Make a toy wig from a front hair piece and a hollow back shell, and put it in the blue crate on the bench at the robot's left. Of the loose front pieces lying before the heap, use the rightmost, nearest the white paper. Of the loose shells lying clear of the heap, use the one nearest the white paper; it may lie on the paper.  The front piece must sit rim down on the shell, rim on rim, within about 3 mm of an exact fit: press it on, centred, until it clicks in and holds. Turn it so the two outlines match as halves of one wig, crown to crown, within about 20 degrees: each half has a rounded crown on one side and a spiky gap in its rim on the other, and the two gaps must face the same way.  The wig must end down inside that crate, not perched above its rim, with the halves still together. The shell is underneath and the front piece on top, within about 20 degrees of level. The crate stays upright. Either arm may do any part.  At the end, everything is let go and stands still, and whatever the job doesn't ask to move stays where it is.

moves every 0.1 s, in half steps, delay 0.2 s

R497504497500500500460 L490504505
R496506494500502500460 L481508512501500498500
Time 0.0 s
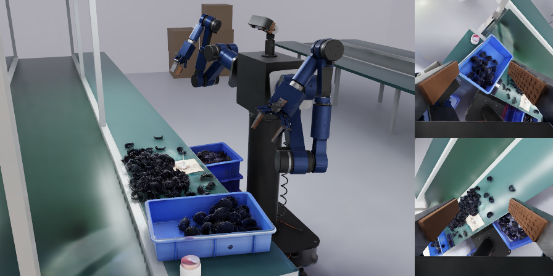C520 R454618817451584475525541588076 L544619573445581481428465560076

R490516488501504498460 L461520526502496494500
R483522483503504497478 L442528536501492492500
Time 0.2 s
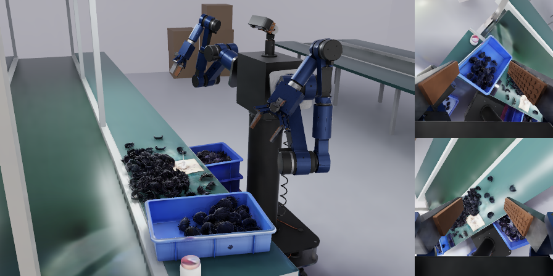C520 R454618816451583475525541588056 L542619573444581481428465560076

R480534480505506493495 L428542546500488487500
R475540474505508491500 L407548555503488486500
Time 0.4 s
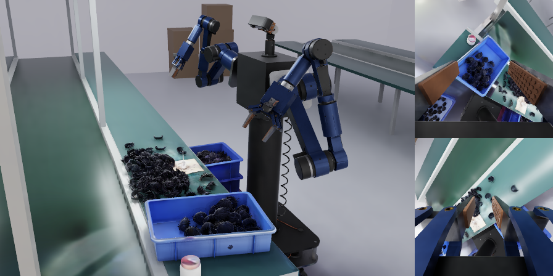C520 R452619814451583475526541587026 L535620577444581480427463557076

R473550469506512489500 L404556563502486482500
R473558469507514486500 L401554566502486482500
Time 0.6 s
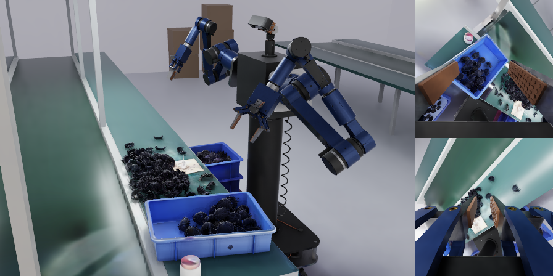C520 R448623811452584477529541587023 L524623582447582478423464552076

R478560466507512486500 L400554574504486482500
R483560466507512486500 L405556580504484482500
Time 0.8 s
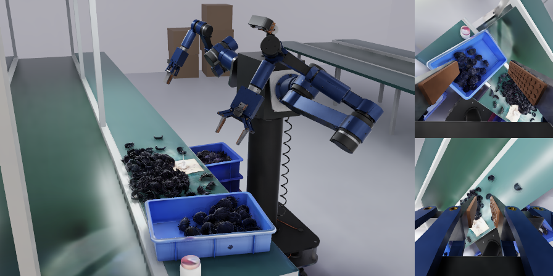C520 R444627807453586480535539585023 L513628589453585477417467545076

R491566467507514486500 L410562588506482485500
R493568466507514486500 L417564593506480485500
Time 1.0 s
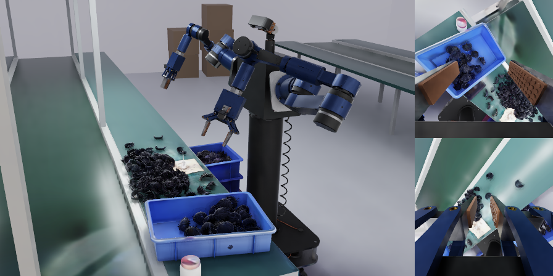C520 R441633803457589484541535584023 L502634597460588476412470538076

R501568468506514483500 L430566598508480484500
R505568468506512483500 L437568603510478484500
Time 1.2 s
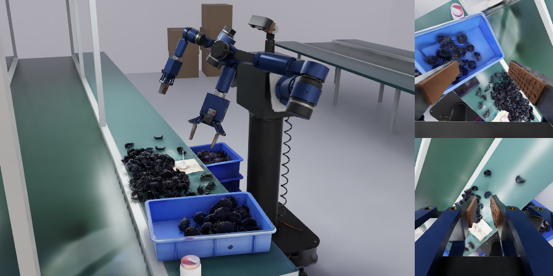C520 R439640799460591488548532582023 L492640606466591476408473529076

R511568470506514485500 L451570605509476486500
R517570470504514484500 L464574610511476487500
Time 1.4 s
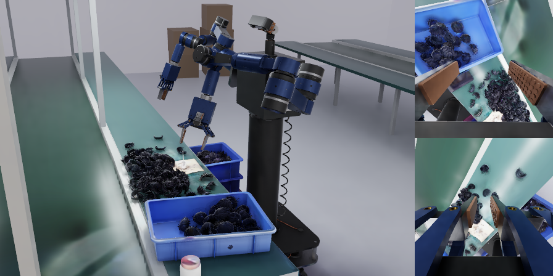C520 R439647796465593491554528579023 L483647617473593476405477519076

R524572470502516482500 L480576614510478489500
R527576472502516482500 L491576618510478489500
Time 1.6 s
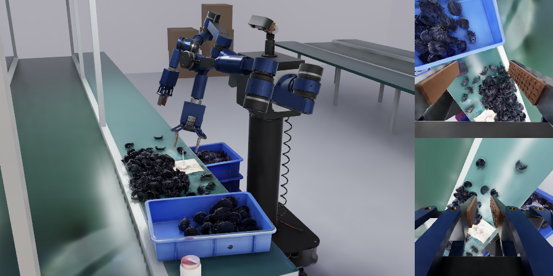C520 R439654792469595495561524576023 L478655628479595478402481509076

R534578472502516482500 L507578620512478490500
R539580476502518482500 L517576617512476490500
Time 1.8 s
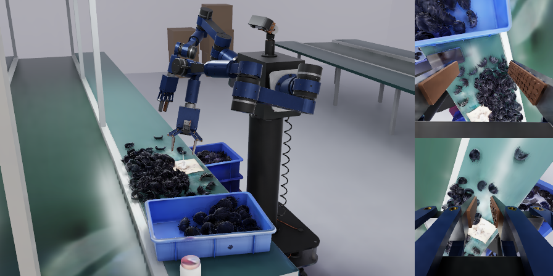C520 R441662789475597497567520572023 L475663641485597481401484498076

R545580476502516482500 L531576618512480491500
R549580477501516481500 L539576614511480493500
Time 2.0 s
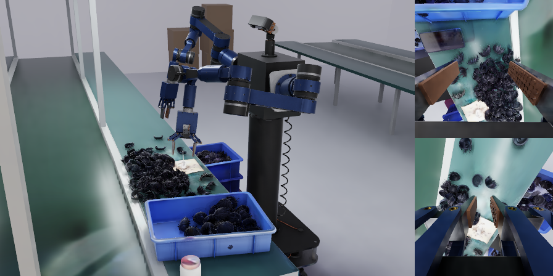C520 R444670786481598499573515566023 L476671654490598484402488488076

R550574480499514485500 L549572610512480491500
R550570484500514487500 L554570607511482493500
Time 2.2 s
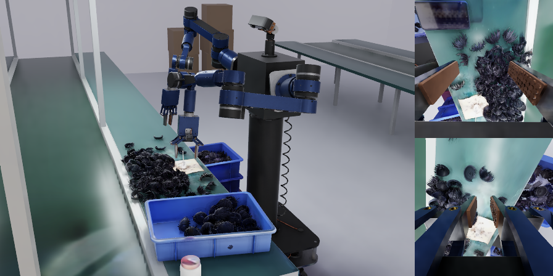C520 R448679784488599500578510561023 L479679667493599489403491478076

R545562487500510489500 L560570605510486495500
R540552489499508491500 L561566601508486495500
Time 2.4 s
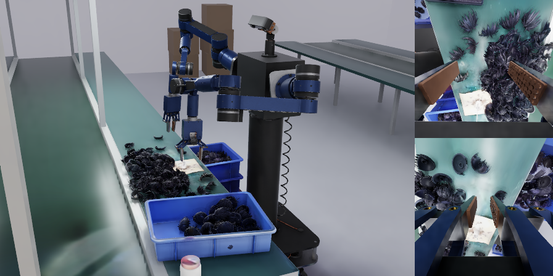C520 R453687782493600500582506556023 L484687679496600493405494470076

R534542493501506492500 L554554586506490496500
R528532493500504494500 L544544567505494498500
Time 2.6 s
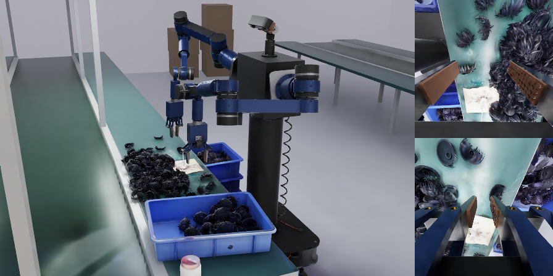C520 R457693780496600500584503553023 L490694690498600497407497463076

R519520494 L531530543
R513512498 L519518524501498498500
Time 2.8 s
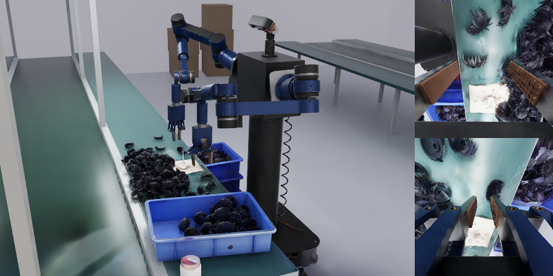C520 R460698779499600500586501552023 L495700699499600499408499460076

R508504496 L510508512
R505500498
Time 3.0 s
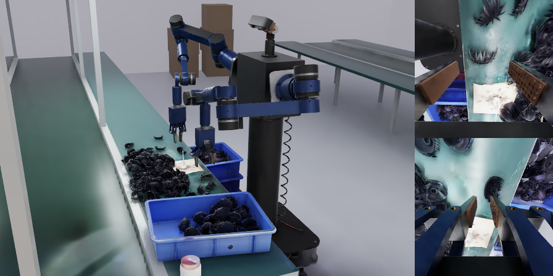C520 R461700779499600499586501551023 L498703703500600500409500459076

hold
hold
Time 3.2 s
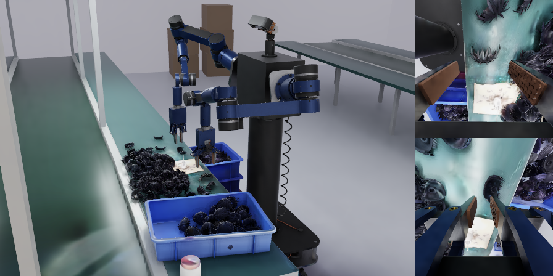C520 R462700779500600499586501551023 L498704704500600500409500458076

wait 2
R500506506 L502510494
R496516511 L501520492
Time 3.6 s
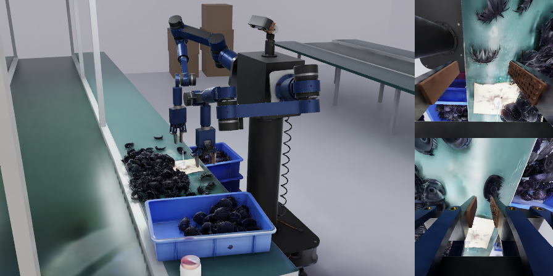C520 R462700779500600500586501551023 L498704704500600500409500458076

R497532514 L502542490
R497546514 L504560489500496500500
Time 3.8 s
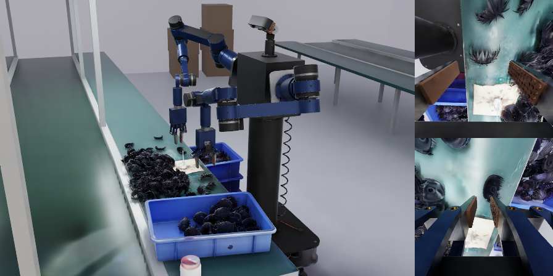C520 R462701779500600499586501551023 L498705704500600500409500458076

R501544509 L505552493
R505538504 L505540498
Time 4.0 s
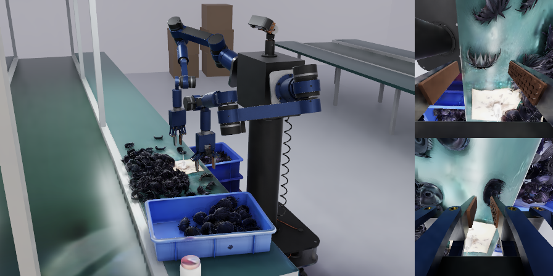C520 R461705781499600499586501551023 L498710702500600500409500457076

R504528501 L503530499
R502520501 L502522501
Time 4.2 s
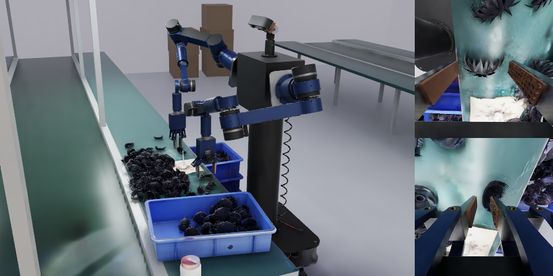C520 R461710782499600500586501551023 L499715702500600500410500456076

R502510501500500500495 L502512501500500500495
R502502501500500500495 L502502501500500500495
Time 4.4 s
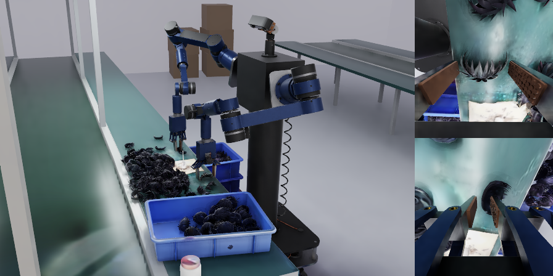C520 R461713782499600500586501551023 L499718702500600500410500456076

R502500501500500500491 L500500500500500500491
R500500500500500500492 L500500500500500500491
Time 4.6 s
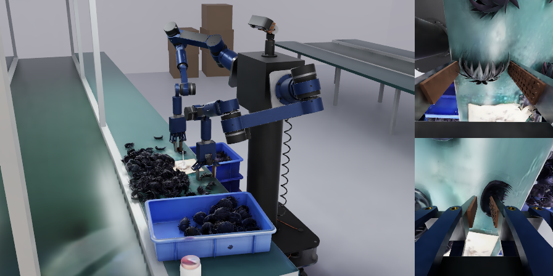C520 R461713782499600500586501551020 L499719702500600500410500456073

R500500500500500500493 L501500498500500500491
R500500500500500500493 L500500500500502500491
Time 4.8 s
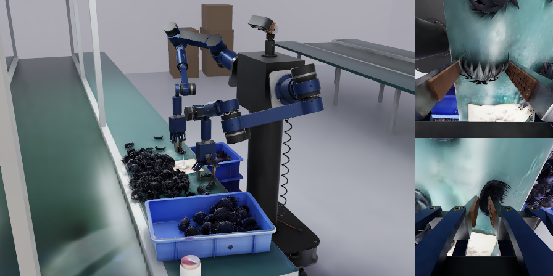C520 R461713782499600500586501551016 L499719702500600500410500456067

R500500500501500498495 L500500500500500500491
R501500498500500500506 L500500500500500500495
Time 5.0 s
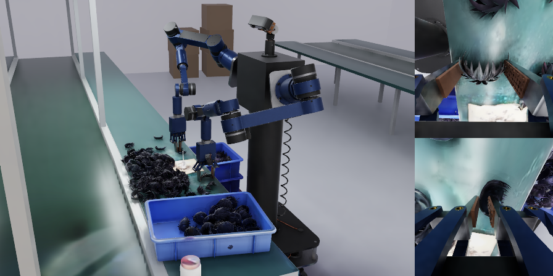C520 R461713782499600500586501551015 L499719702500600500410500456062

L500500500500500500495
L500500500500500500495
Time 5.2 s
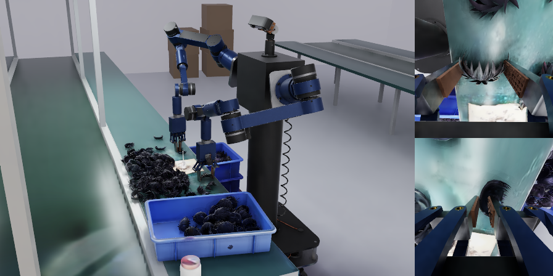C520 R461713782500600500586501551015 L499719702500600500410500457062

L500500500500500500506
hold
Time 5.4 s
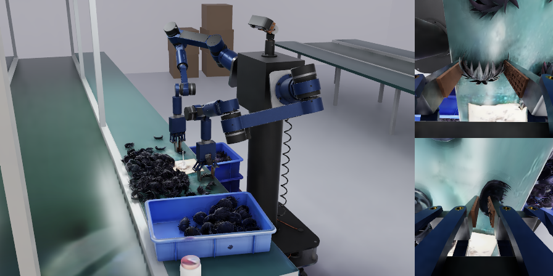C520 R461713782499600500586501551015 L499719702500600500410500457062

hold
R500490500 L500492500
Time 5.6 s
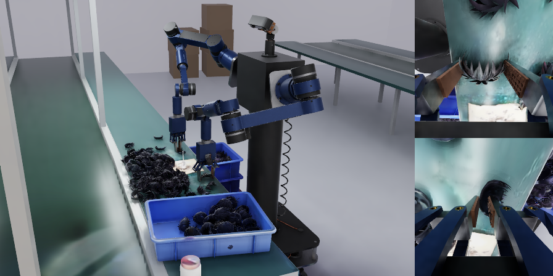C520 R461713782499600500586501551015 L499719702500600500410500457062

R500478500 L500484500
R500452500 L498466499
R498430499 L498448499
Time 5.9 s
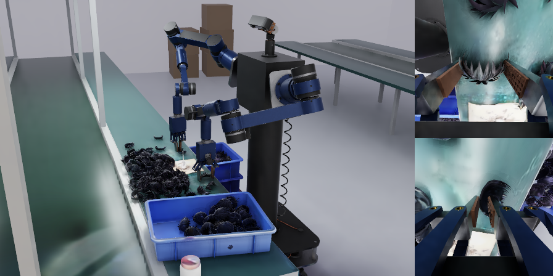C520 R461712781500600500586501551015 L499718702499600500410499457062

R499418485500502500500 L498442493500488500500
R504412472500504500500 L500444487500478500500
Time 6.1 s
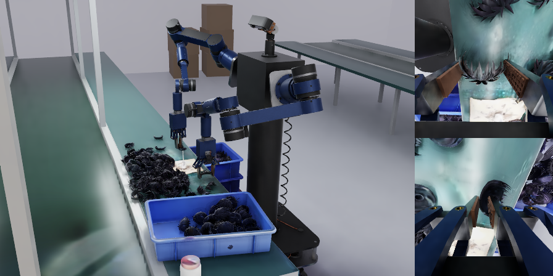C520 R462706782500600500586500551015 L499714702500600500410500457062

R513430441499508502500 L501452475500462500500
R522452416499510502500 L504462465500446500500
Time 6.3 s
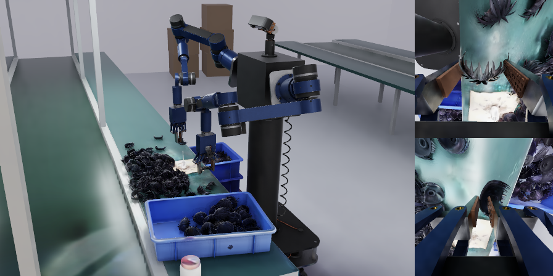C520 R462697780501600500587499550015 L499708701500600500413500451062

R534478391497508501500 L505476457499442502500
R540494378497512501500 L508486456499440502500
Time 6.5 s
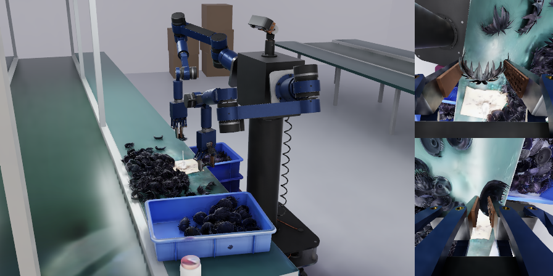C520 R464690773500600500589500546015 L500703698500600500423500436062

R547498372500514500500 L508492456500438500500
R546500374500514500500 L508496456500438500500
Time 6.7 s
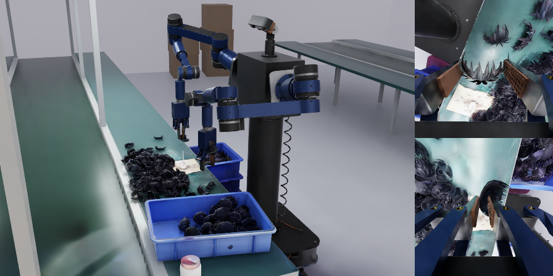C520 R468689761500600500591500541015 L501701694500600500441500420062

R549500373500514500500 L508498454500438500500
R549500373500514500500 L509498452500440500500
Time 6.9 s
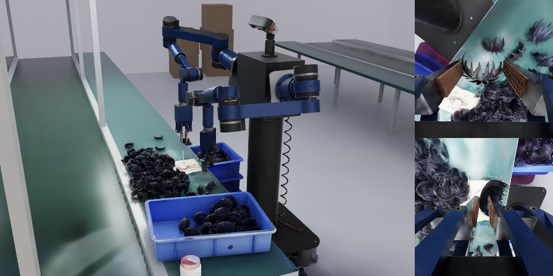C520 R472689747500600500594500534015 L501700689500600500462500407062

R545508382500512500500 L508498450500444500500
R539514393500512500500 L509498448500448500500
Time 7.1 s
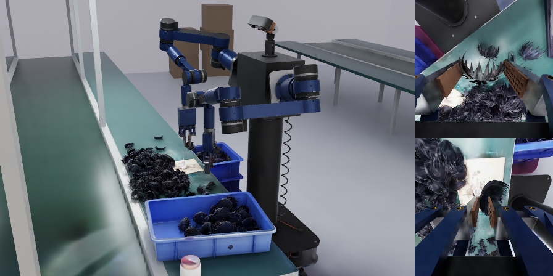C520 R477689734500600500596500528015 L503700684500600500486500401062

R530538417500508500500 L507498462500468500500
R526564439500504500500 L503498475500484500500
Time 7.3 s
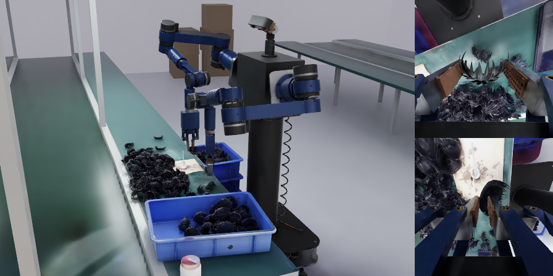C520 R481690721500600500597500523014 L504700678500600500507500400062

R517580470 L500500489500492500500
R510586491
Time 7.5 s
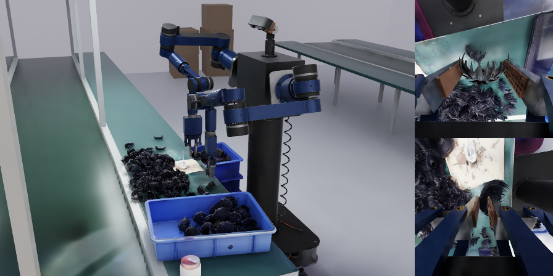C520 R484694713499600500598501520014 L504699675500600500517500402062

R509566499
R506548502
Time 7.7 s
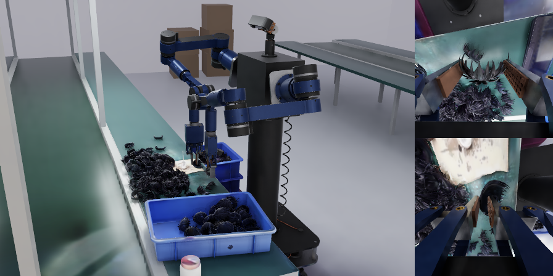C520 R485703710499600500598501519014 L504699674500600500519500402062

R504532501
R502520501
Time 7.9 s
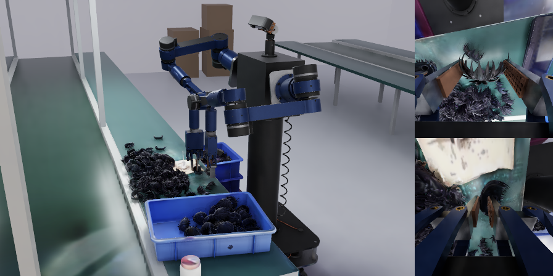C520 R485710710500600500598500519014 L504699674500600500519500402062

R502510501500502500514
R502502501500502500513
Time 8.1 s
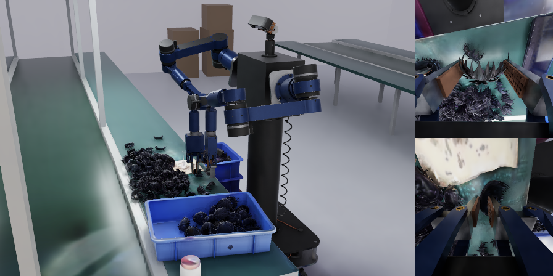C520 R485713710500600500598500519014 L504699674500600500519500402062

R500500500500500500509
R500500500
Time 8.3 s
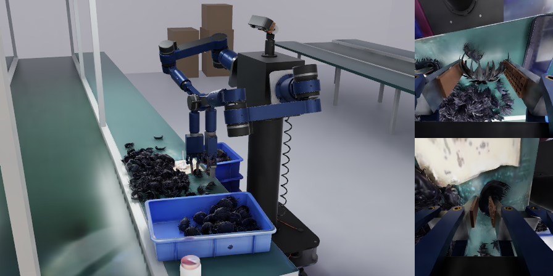C520 R485713710499600500598501519021 L504699674500600500519500402062

hold
hold
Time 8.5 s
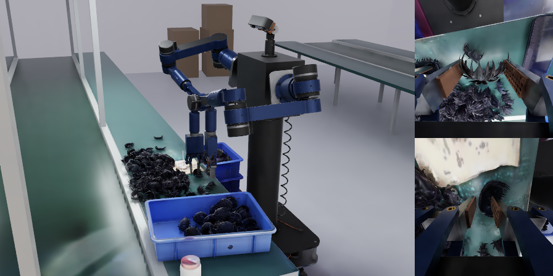C520 R485713710500600500598500519026 L504699674500600500519500402062

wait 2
R500490500
R500480500
R500456500
R497436501
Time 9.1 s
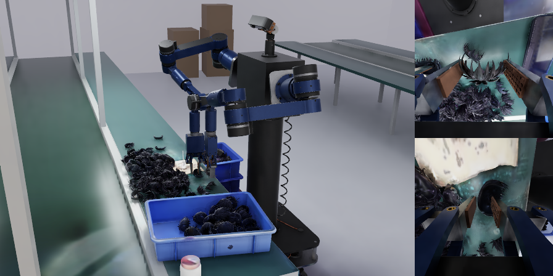C520 R486712710500600500598500519026 L504699674500600500519500402062

R491426512
R486426527
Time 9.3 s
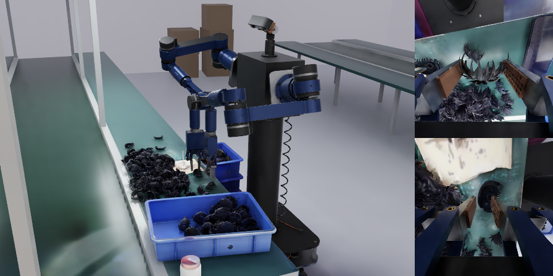C520 R486707710500600500598500519026 L504699674500600500519500402062

R476444549 L497500508
R469462567 L494500517
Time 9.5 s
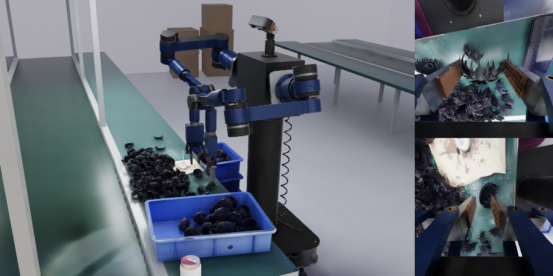C520 R485699712500600500598500519026 L504699674500600500519500402062

R463476589 L487502536
R461482605 L478504554
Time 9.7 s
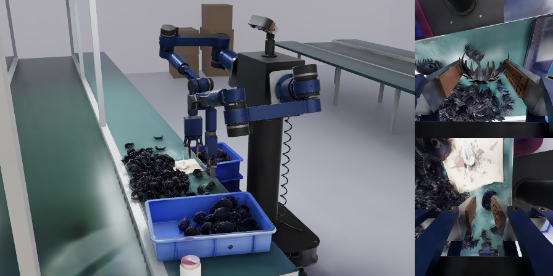C520 R483693719500600500598500519026 L504700675500600500519500402062

R458484610 L471504574
R457484612 L466506592
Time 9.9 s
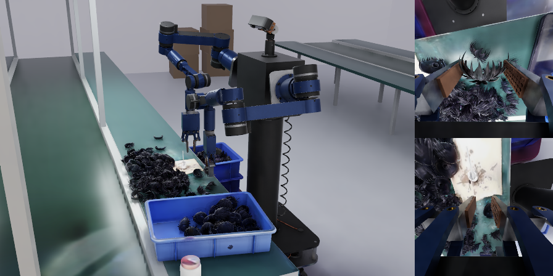C520 R479691729500600500598500519026 L502700680500600500519500402062

R458486610 L466506598
R459486606 L468506599
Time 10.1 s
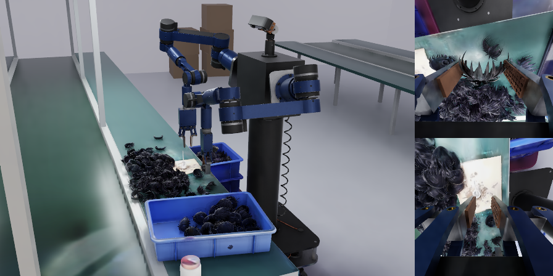C520 R475689741500600500598500519026 L498700688500600500520500402062

R463488589 L467504579
R471492573 L478504565
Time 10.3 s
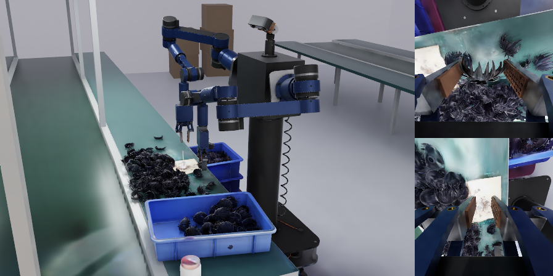C520 R471688753500600500598500520026 L494701698500600500520500402062

R480494550 L487502542
R488496527 L493502525
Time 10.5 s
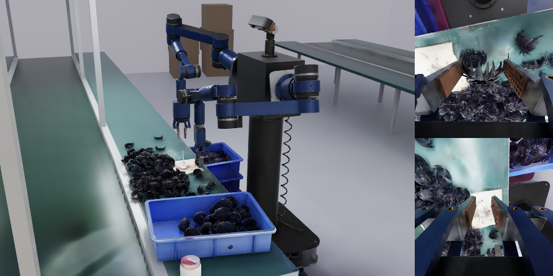C520 R467687762499600500598501519026 L491701706500600500519500402062

R493498512 L496502511
R499500504
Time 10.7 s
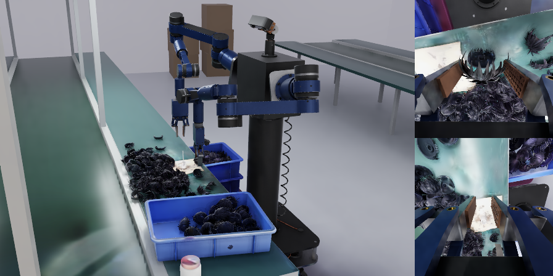C520 R465686766499600500598501519026 L490702710500600500519500402062

hold
hold
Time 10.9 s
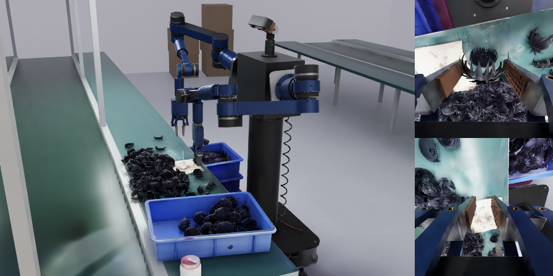C520 R465686767499600500598501519026 L489702711500600500519500402062

hold
L500508500
L498518499500502500500
L498530499500504500500
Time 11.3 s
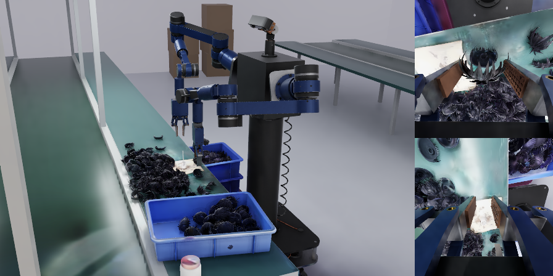C520 R465686767499600500598501519026 L489702711500600500519500402062

L498540499500506500500
L502532501
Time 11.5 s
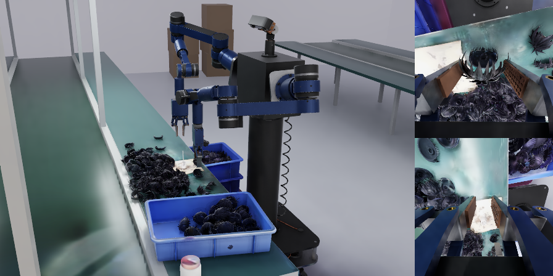C520 R465686767499600500598501519026 L489704711500600500518500402062

L502522501
L500518500
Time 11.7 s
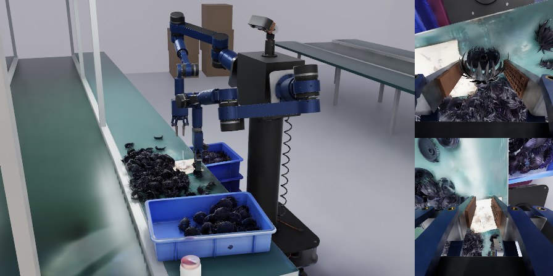C520 R465686767499600500598501519026 L489708711500600500516500401062

L500516500
L502514501
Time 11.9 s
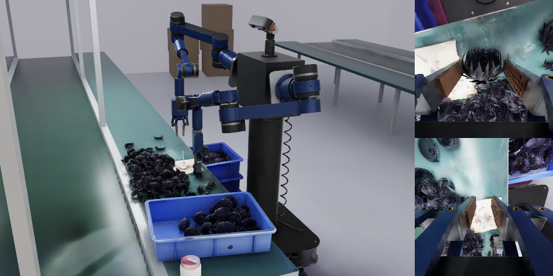C520 R465686767499600500598501519026 L489710711500600500516500401062

L502512501
L500506500
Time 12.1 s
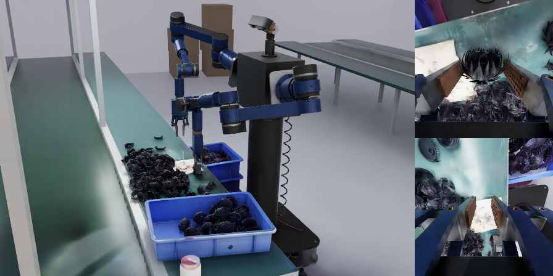C520 R465686767499600500598501519026 L489712711500600500516500401062

hold
L500490500
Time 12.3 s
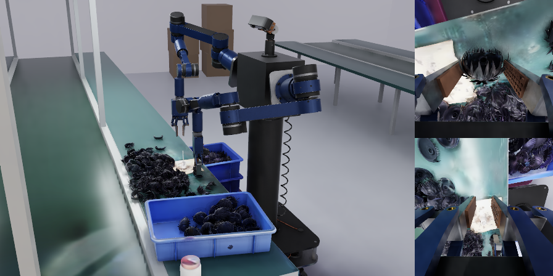C520 R465686767499600500598501519026 L489713711500600500516500401062

L500480500
L498462499
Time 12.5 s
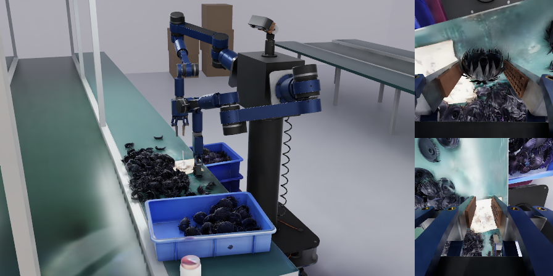C520 R465686767499600500598501519026 L489713711500600500516500401062

L500448500
L498458499
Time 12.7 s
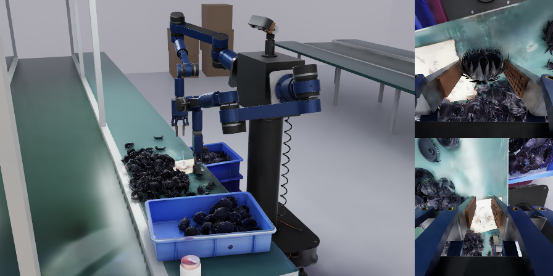C520 R465686767499600500598501519026 L489710711500600500516500401062

L496472499
L498486499
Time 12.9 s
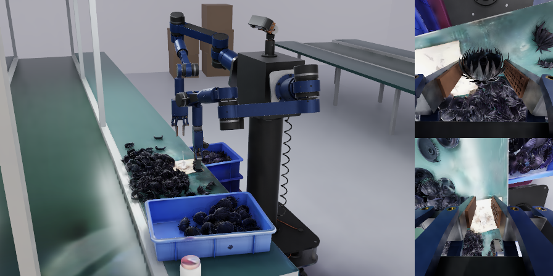C520 R465686767499600500598501519026 L489705711500600500516500401062

hold
hold
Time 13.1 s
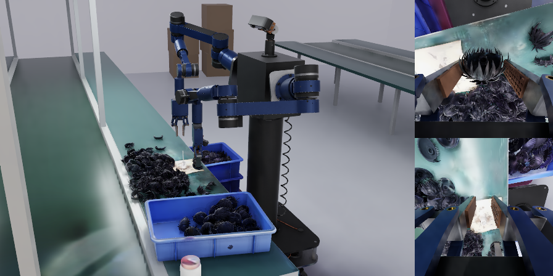C520 R465686767499600500598501519026 L489703711500600500516500401062

hold
L498492493
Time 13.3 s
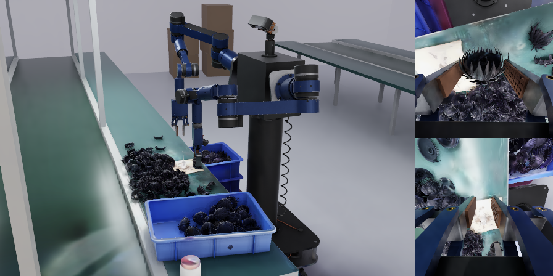C520 R465686767499600500598501519026 L489702711500600500516500401062

L497482486
L494462470
L491444454
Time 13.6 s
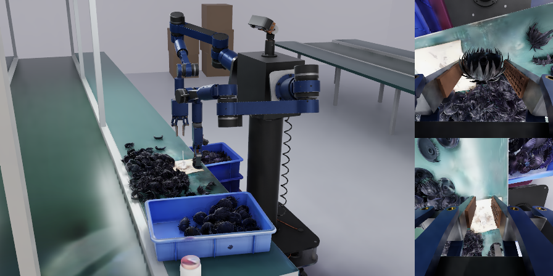C520 R465686767499600500598501519026 L488701710500600500516500401062

L484434426
L479428405
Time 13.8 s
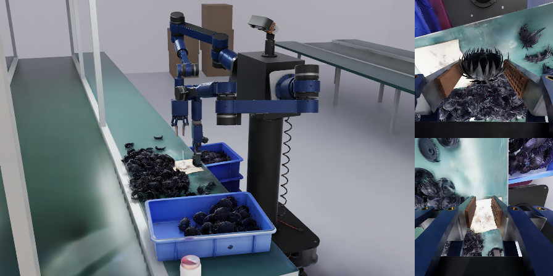C520 R465686767499600500598501519026 L488696706500600500516500401062

L476444385500496500500
L474464373
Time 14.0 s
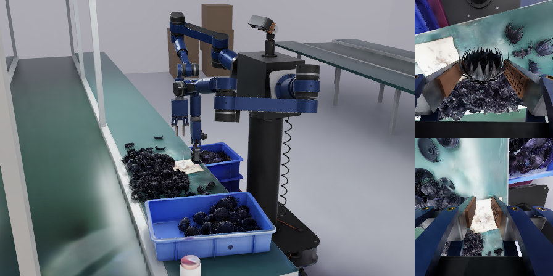C520 R465686767499600500598501519026 L487689698500600500516500401062

L474482367
L475492365
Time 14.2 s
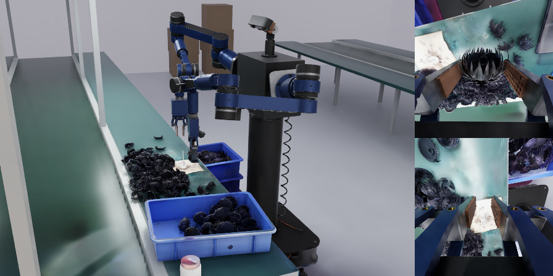C520 R465686767499600500598501519026 L484683685500600500517500401062

L477496364500496500500
L474496363
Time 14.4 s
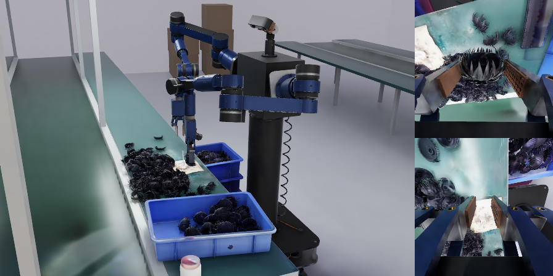C520 R465686767499600500598501519026 L482682671500600500517500401062

L474498363500494500500
L477498366
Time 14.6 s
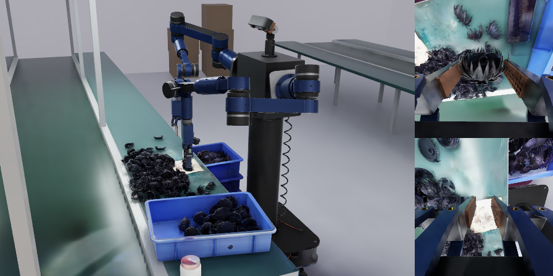C520 R465686767499600500598501519026 L479681656500600500517500401062

L477496364
L477496364
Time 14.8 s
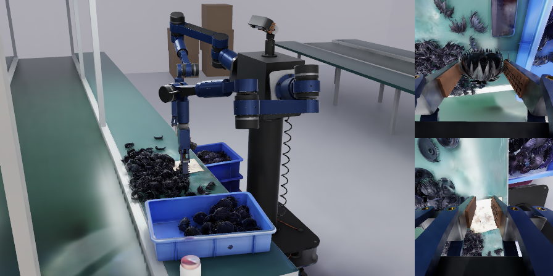C520 R465686767499600500598501519026 L476681642500600500518500402062

L477498366500496500500
L477498364
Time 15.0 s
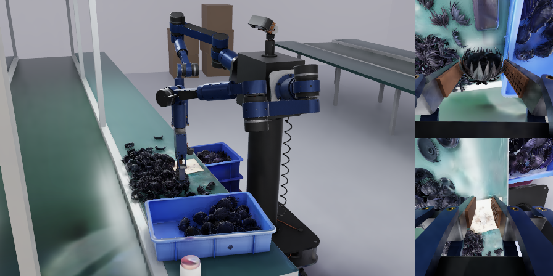C520 R465686767499600500598501519026 L474681628500600500518500402062

L479500365
L479502366
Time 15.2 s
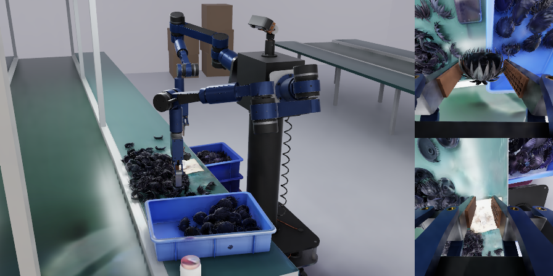C520 R465686767499600500598501519026 L472681613500600500518500402062

L483524389
L486546410
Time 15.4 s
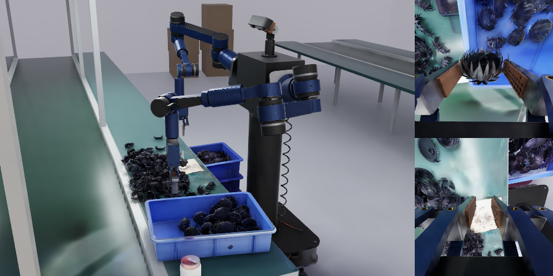C520 R465686767499600500598501519026 L469681599500600500518500402062

L492578440
L497600463
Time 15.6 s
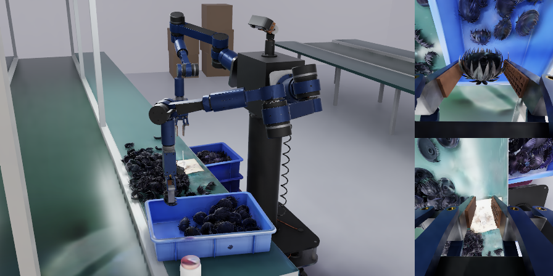C520 R465686767499600500598501519026 L467684587500600499519499402062

L502596484
L503586497
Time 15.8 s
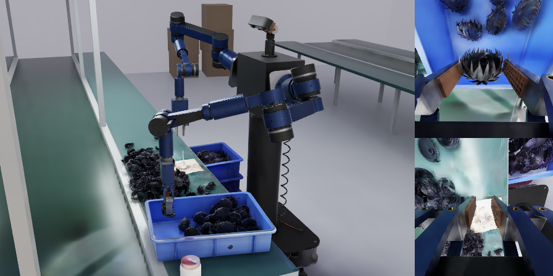C520 R465686767499600500598501519026 L466693581500600500520500402062

L504562499
L504540501
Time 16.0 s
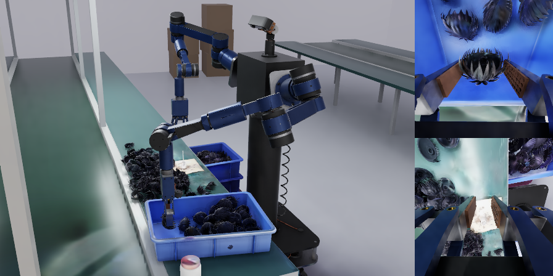C520 R465686767499600500598501519026 L466703580500600500520500402062

L502526501
L502520501
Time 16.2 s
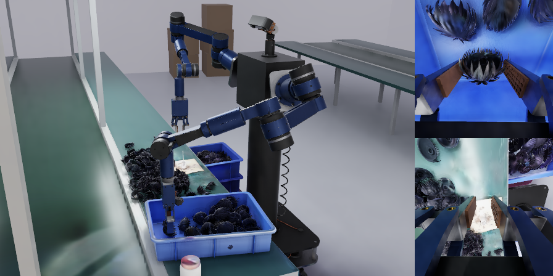C520 R465686767499600500598501519026 L467709580500600500520500402062

L500510500
hold
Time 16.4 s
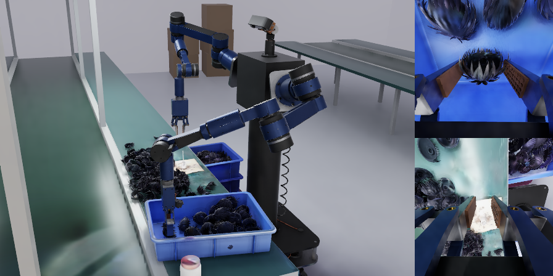C520 R465686767499600500598501519026 L467711580500600500520500402062

hold
hold
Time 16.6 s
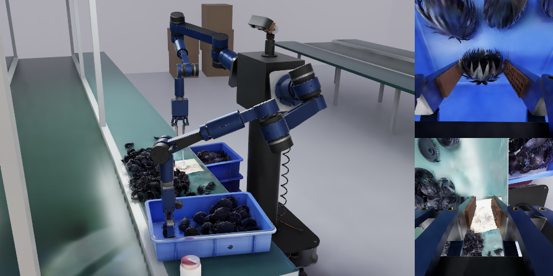C520 R465686767499600500598501519026 L467712580500600500520500402062

L500500500500500500514
L500500500500500500514
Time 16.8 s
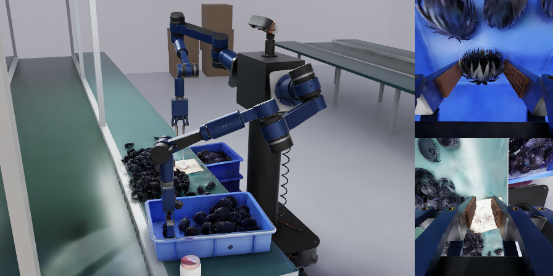C520 R465686767499600500598501519026 L467712580500600500520500402062

L500500500500500500511
hold
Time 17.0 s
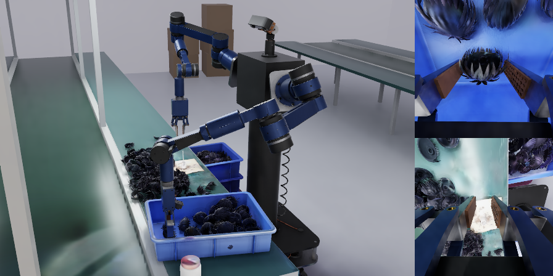C520 R465686767499600500598501519026 L467712580500600500520500402068

hold
hold
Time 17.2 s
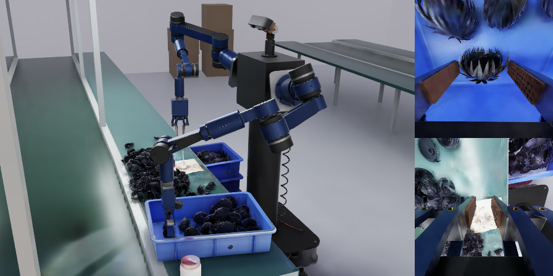C520 R465686767499600500598501519026 L467712580500600500520500402074

hold
L500490500
L500482500
L500458500
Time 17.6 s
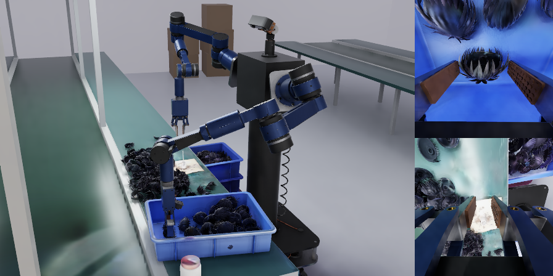C520 R465686767499600500598501519026 L467712580500600500520500402074

L500438500
L498418499
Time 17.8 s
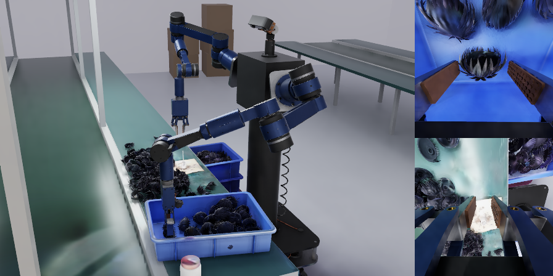C520 R465686767499600500598501519026 L467709580501600500520499402074

L496404499
L496414499
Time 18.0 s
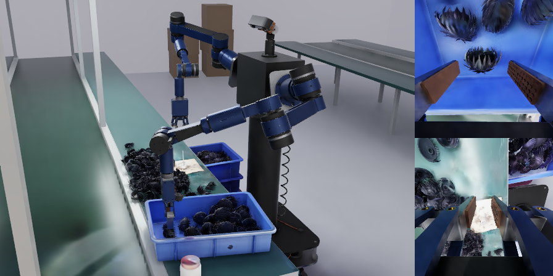C520 R465686767499600500598501519026 L467702580501600499520499402074

L496428499
L496452501
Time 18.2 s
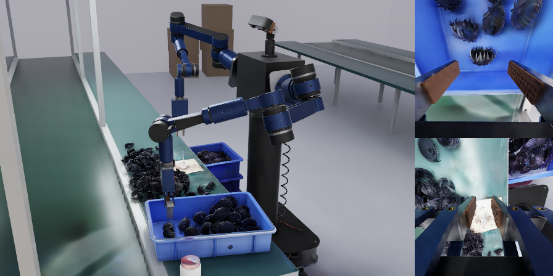C520 R465686767499600500598501519026 L467692580501600499520499402074

L498472499
L500486500
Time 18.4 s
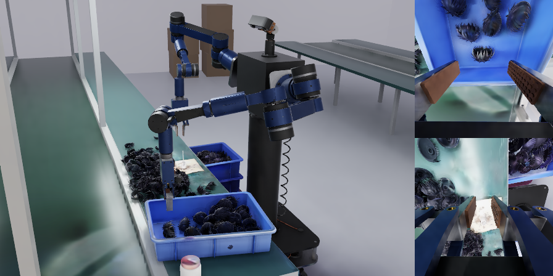C520 R465686767499600500598501519026 L466685580500600499520499402074

L498496499
hold
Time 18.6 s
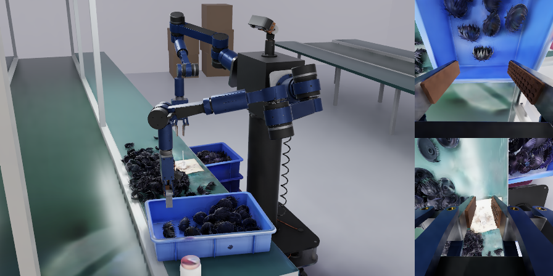C520 R465686767499600500598501519026 L467683580500600499520499402074

hold
hold
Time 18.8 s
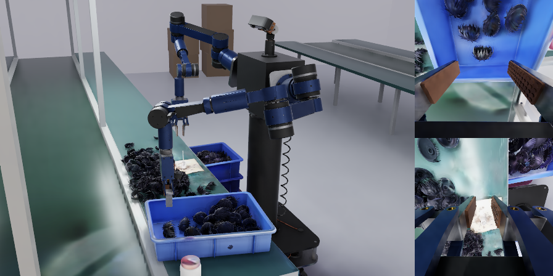C520 R465686767499600500598501519026 L466682580500600499520499402074

hold
hold
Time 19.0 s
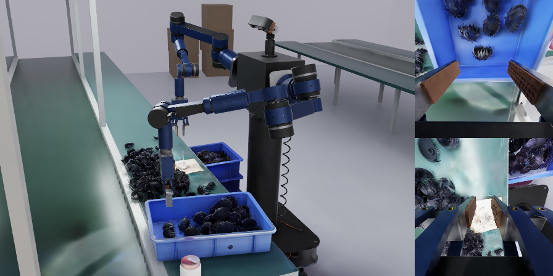C520 R465686767499600500598501519026 L466682580500600499520499402074

hold
hold
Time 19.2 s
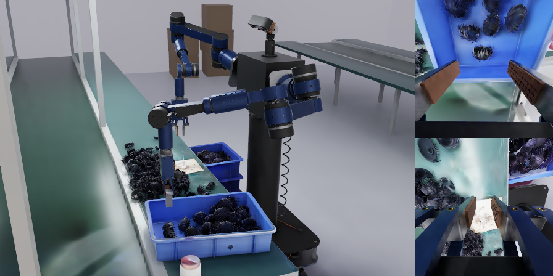C520 R465686767499600500598501519026 L466682580500600499520499402074

hold
hold
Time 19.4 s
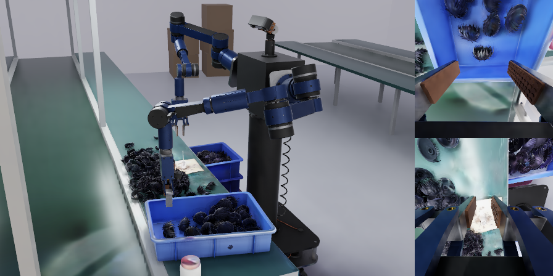C520 R465686767499600500598501519026 L466682580500600499520499402074

hold
hold
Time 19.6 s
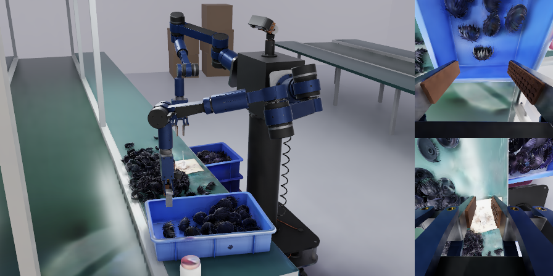C520 R465686767499600500598501519026 L466682580500600499520499402074

hold
hold
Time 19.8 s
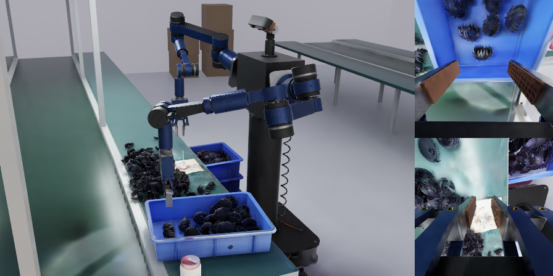C520 R465686767499600500598501519026 L467682580500600499520499402074

done
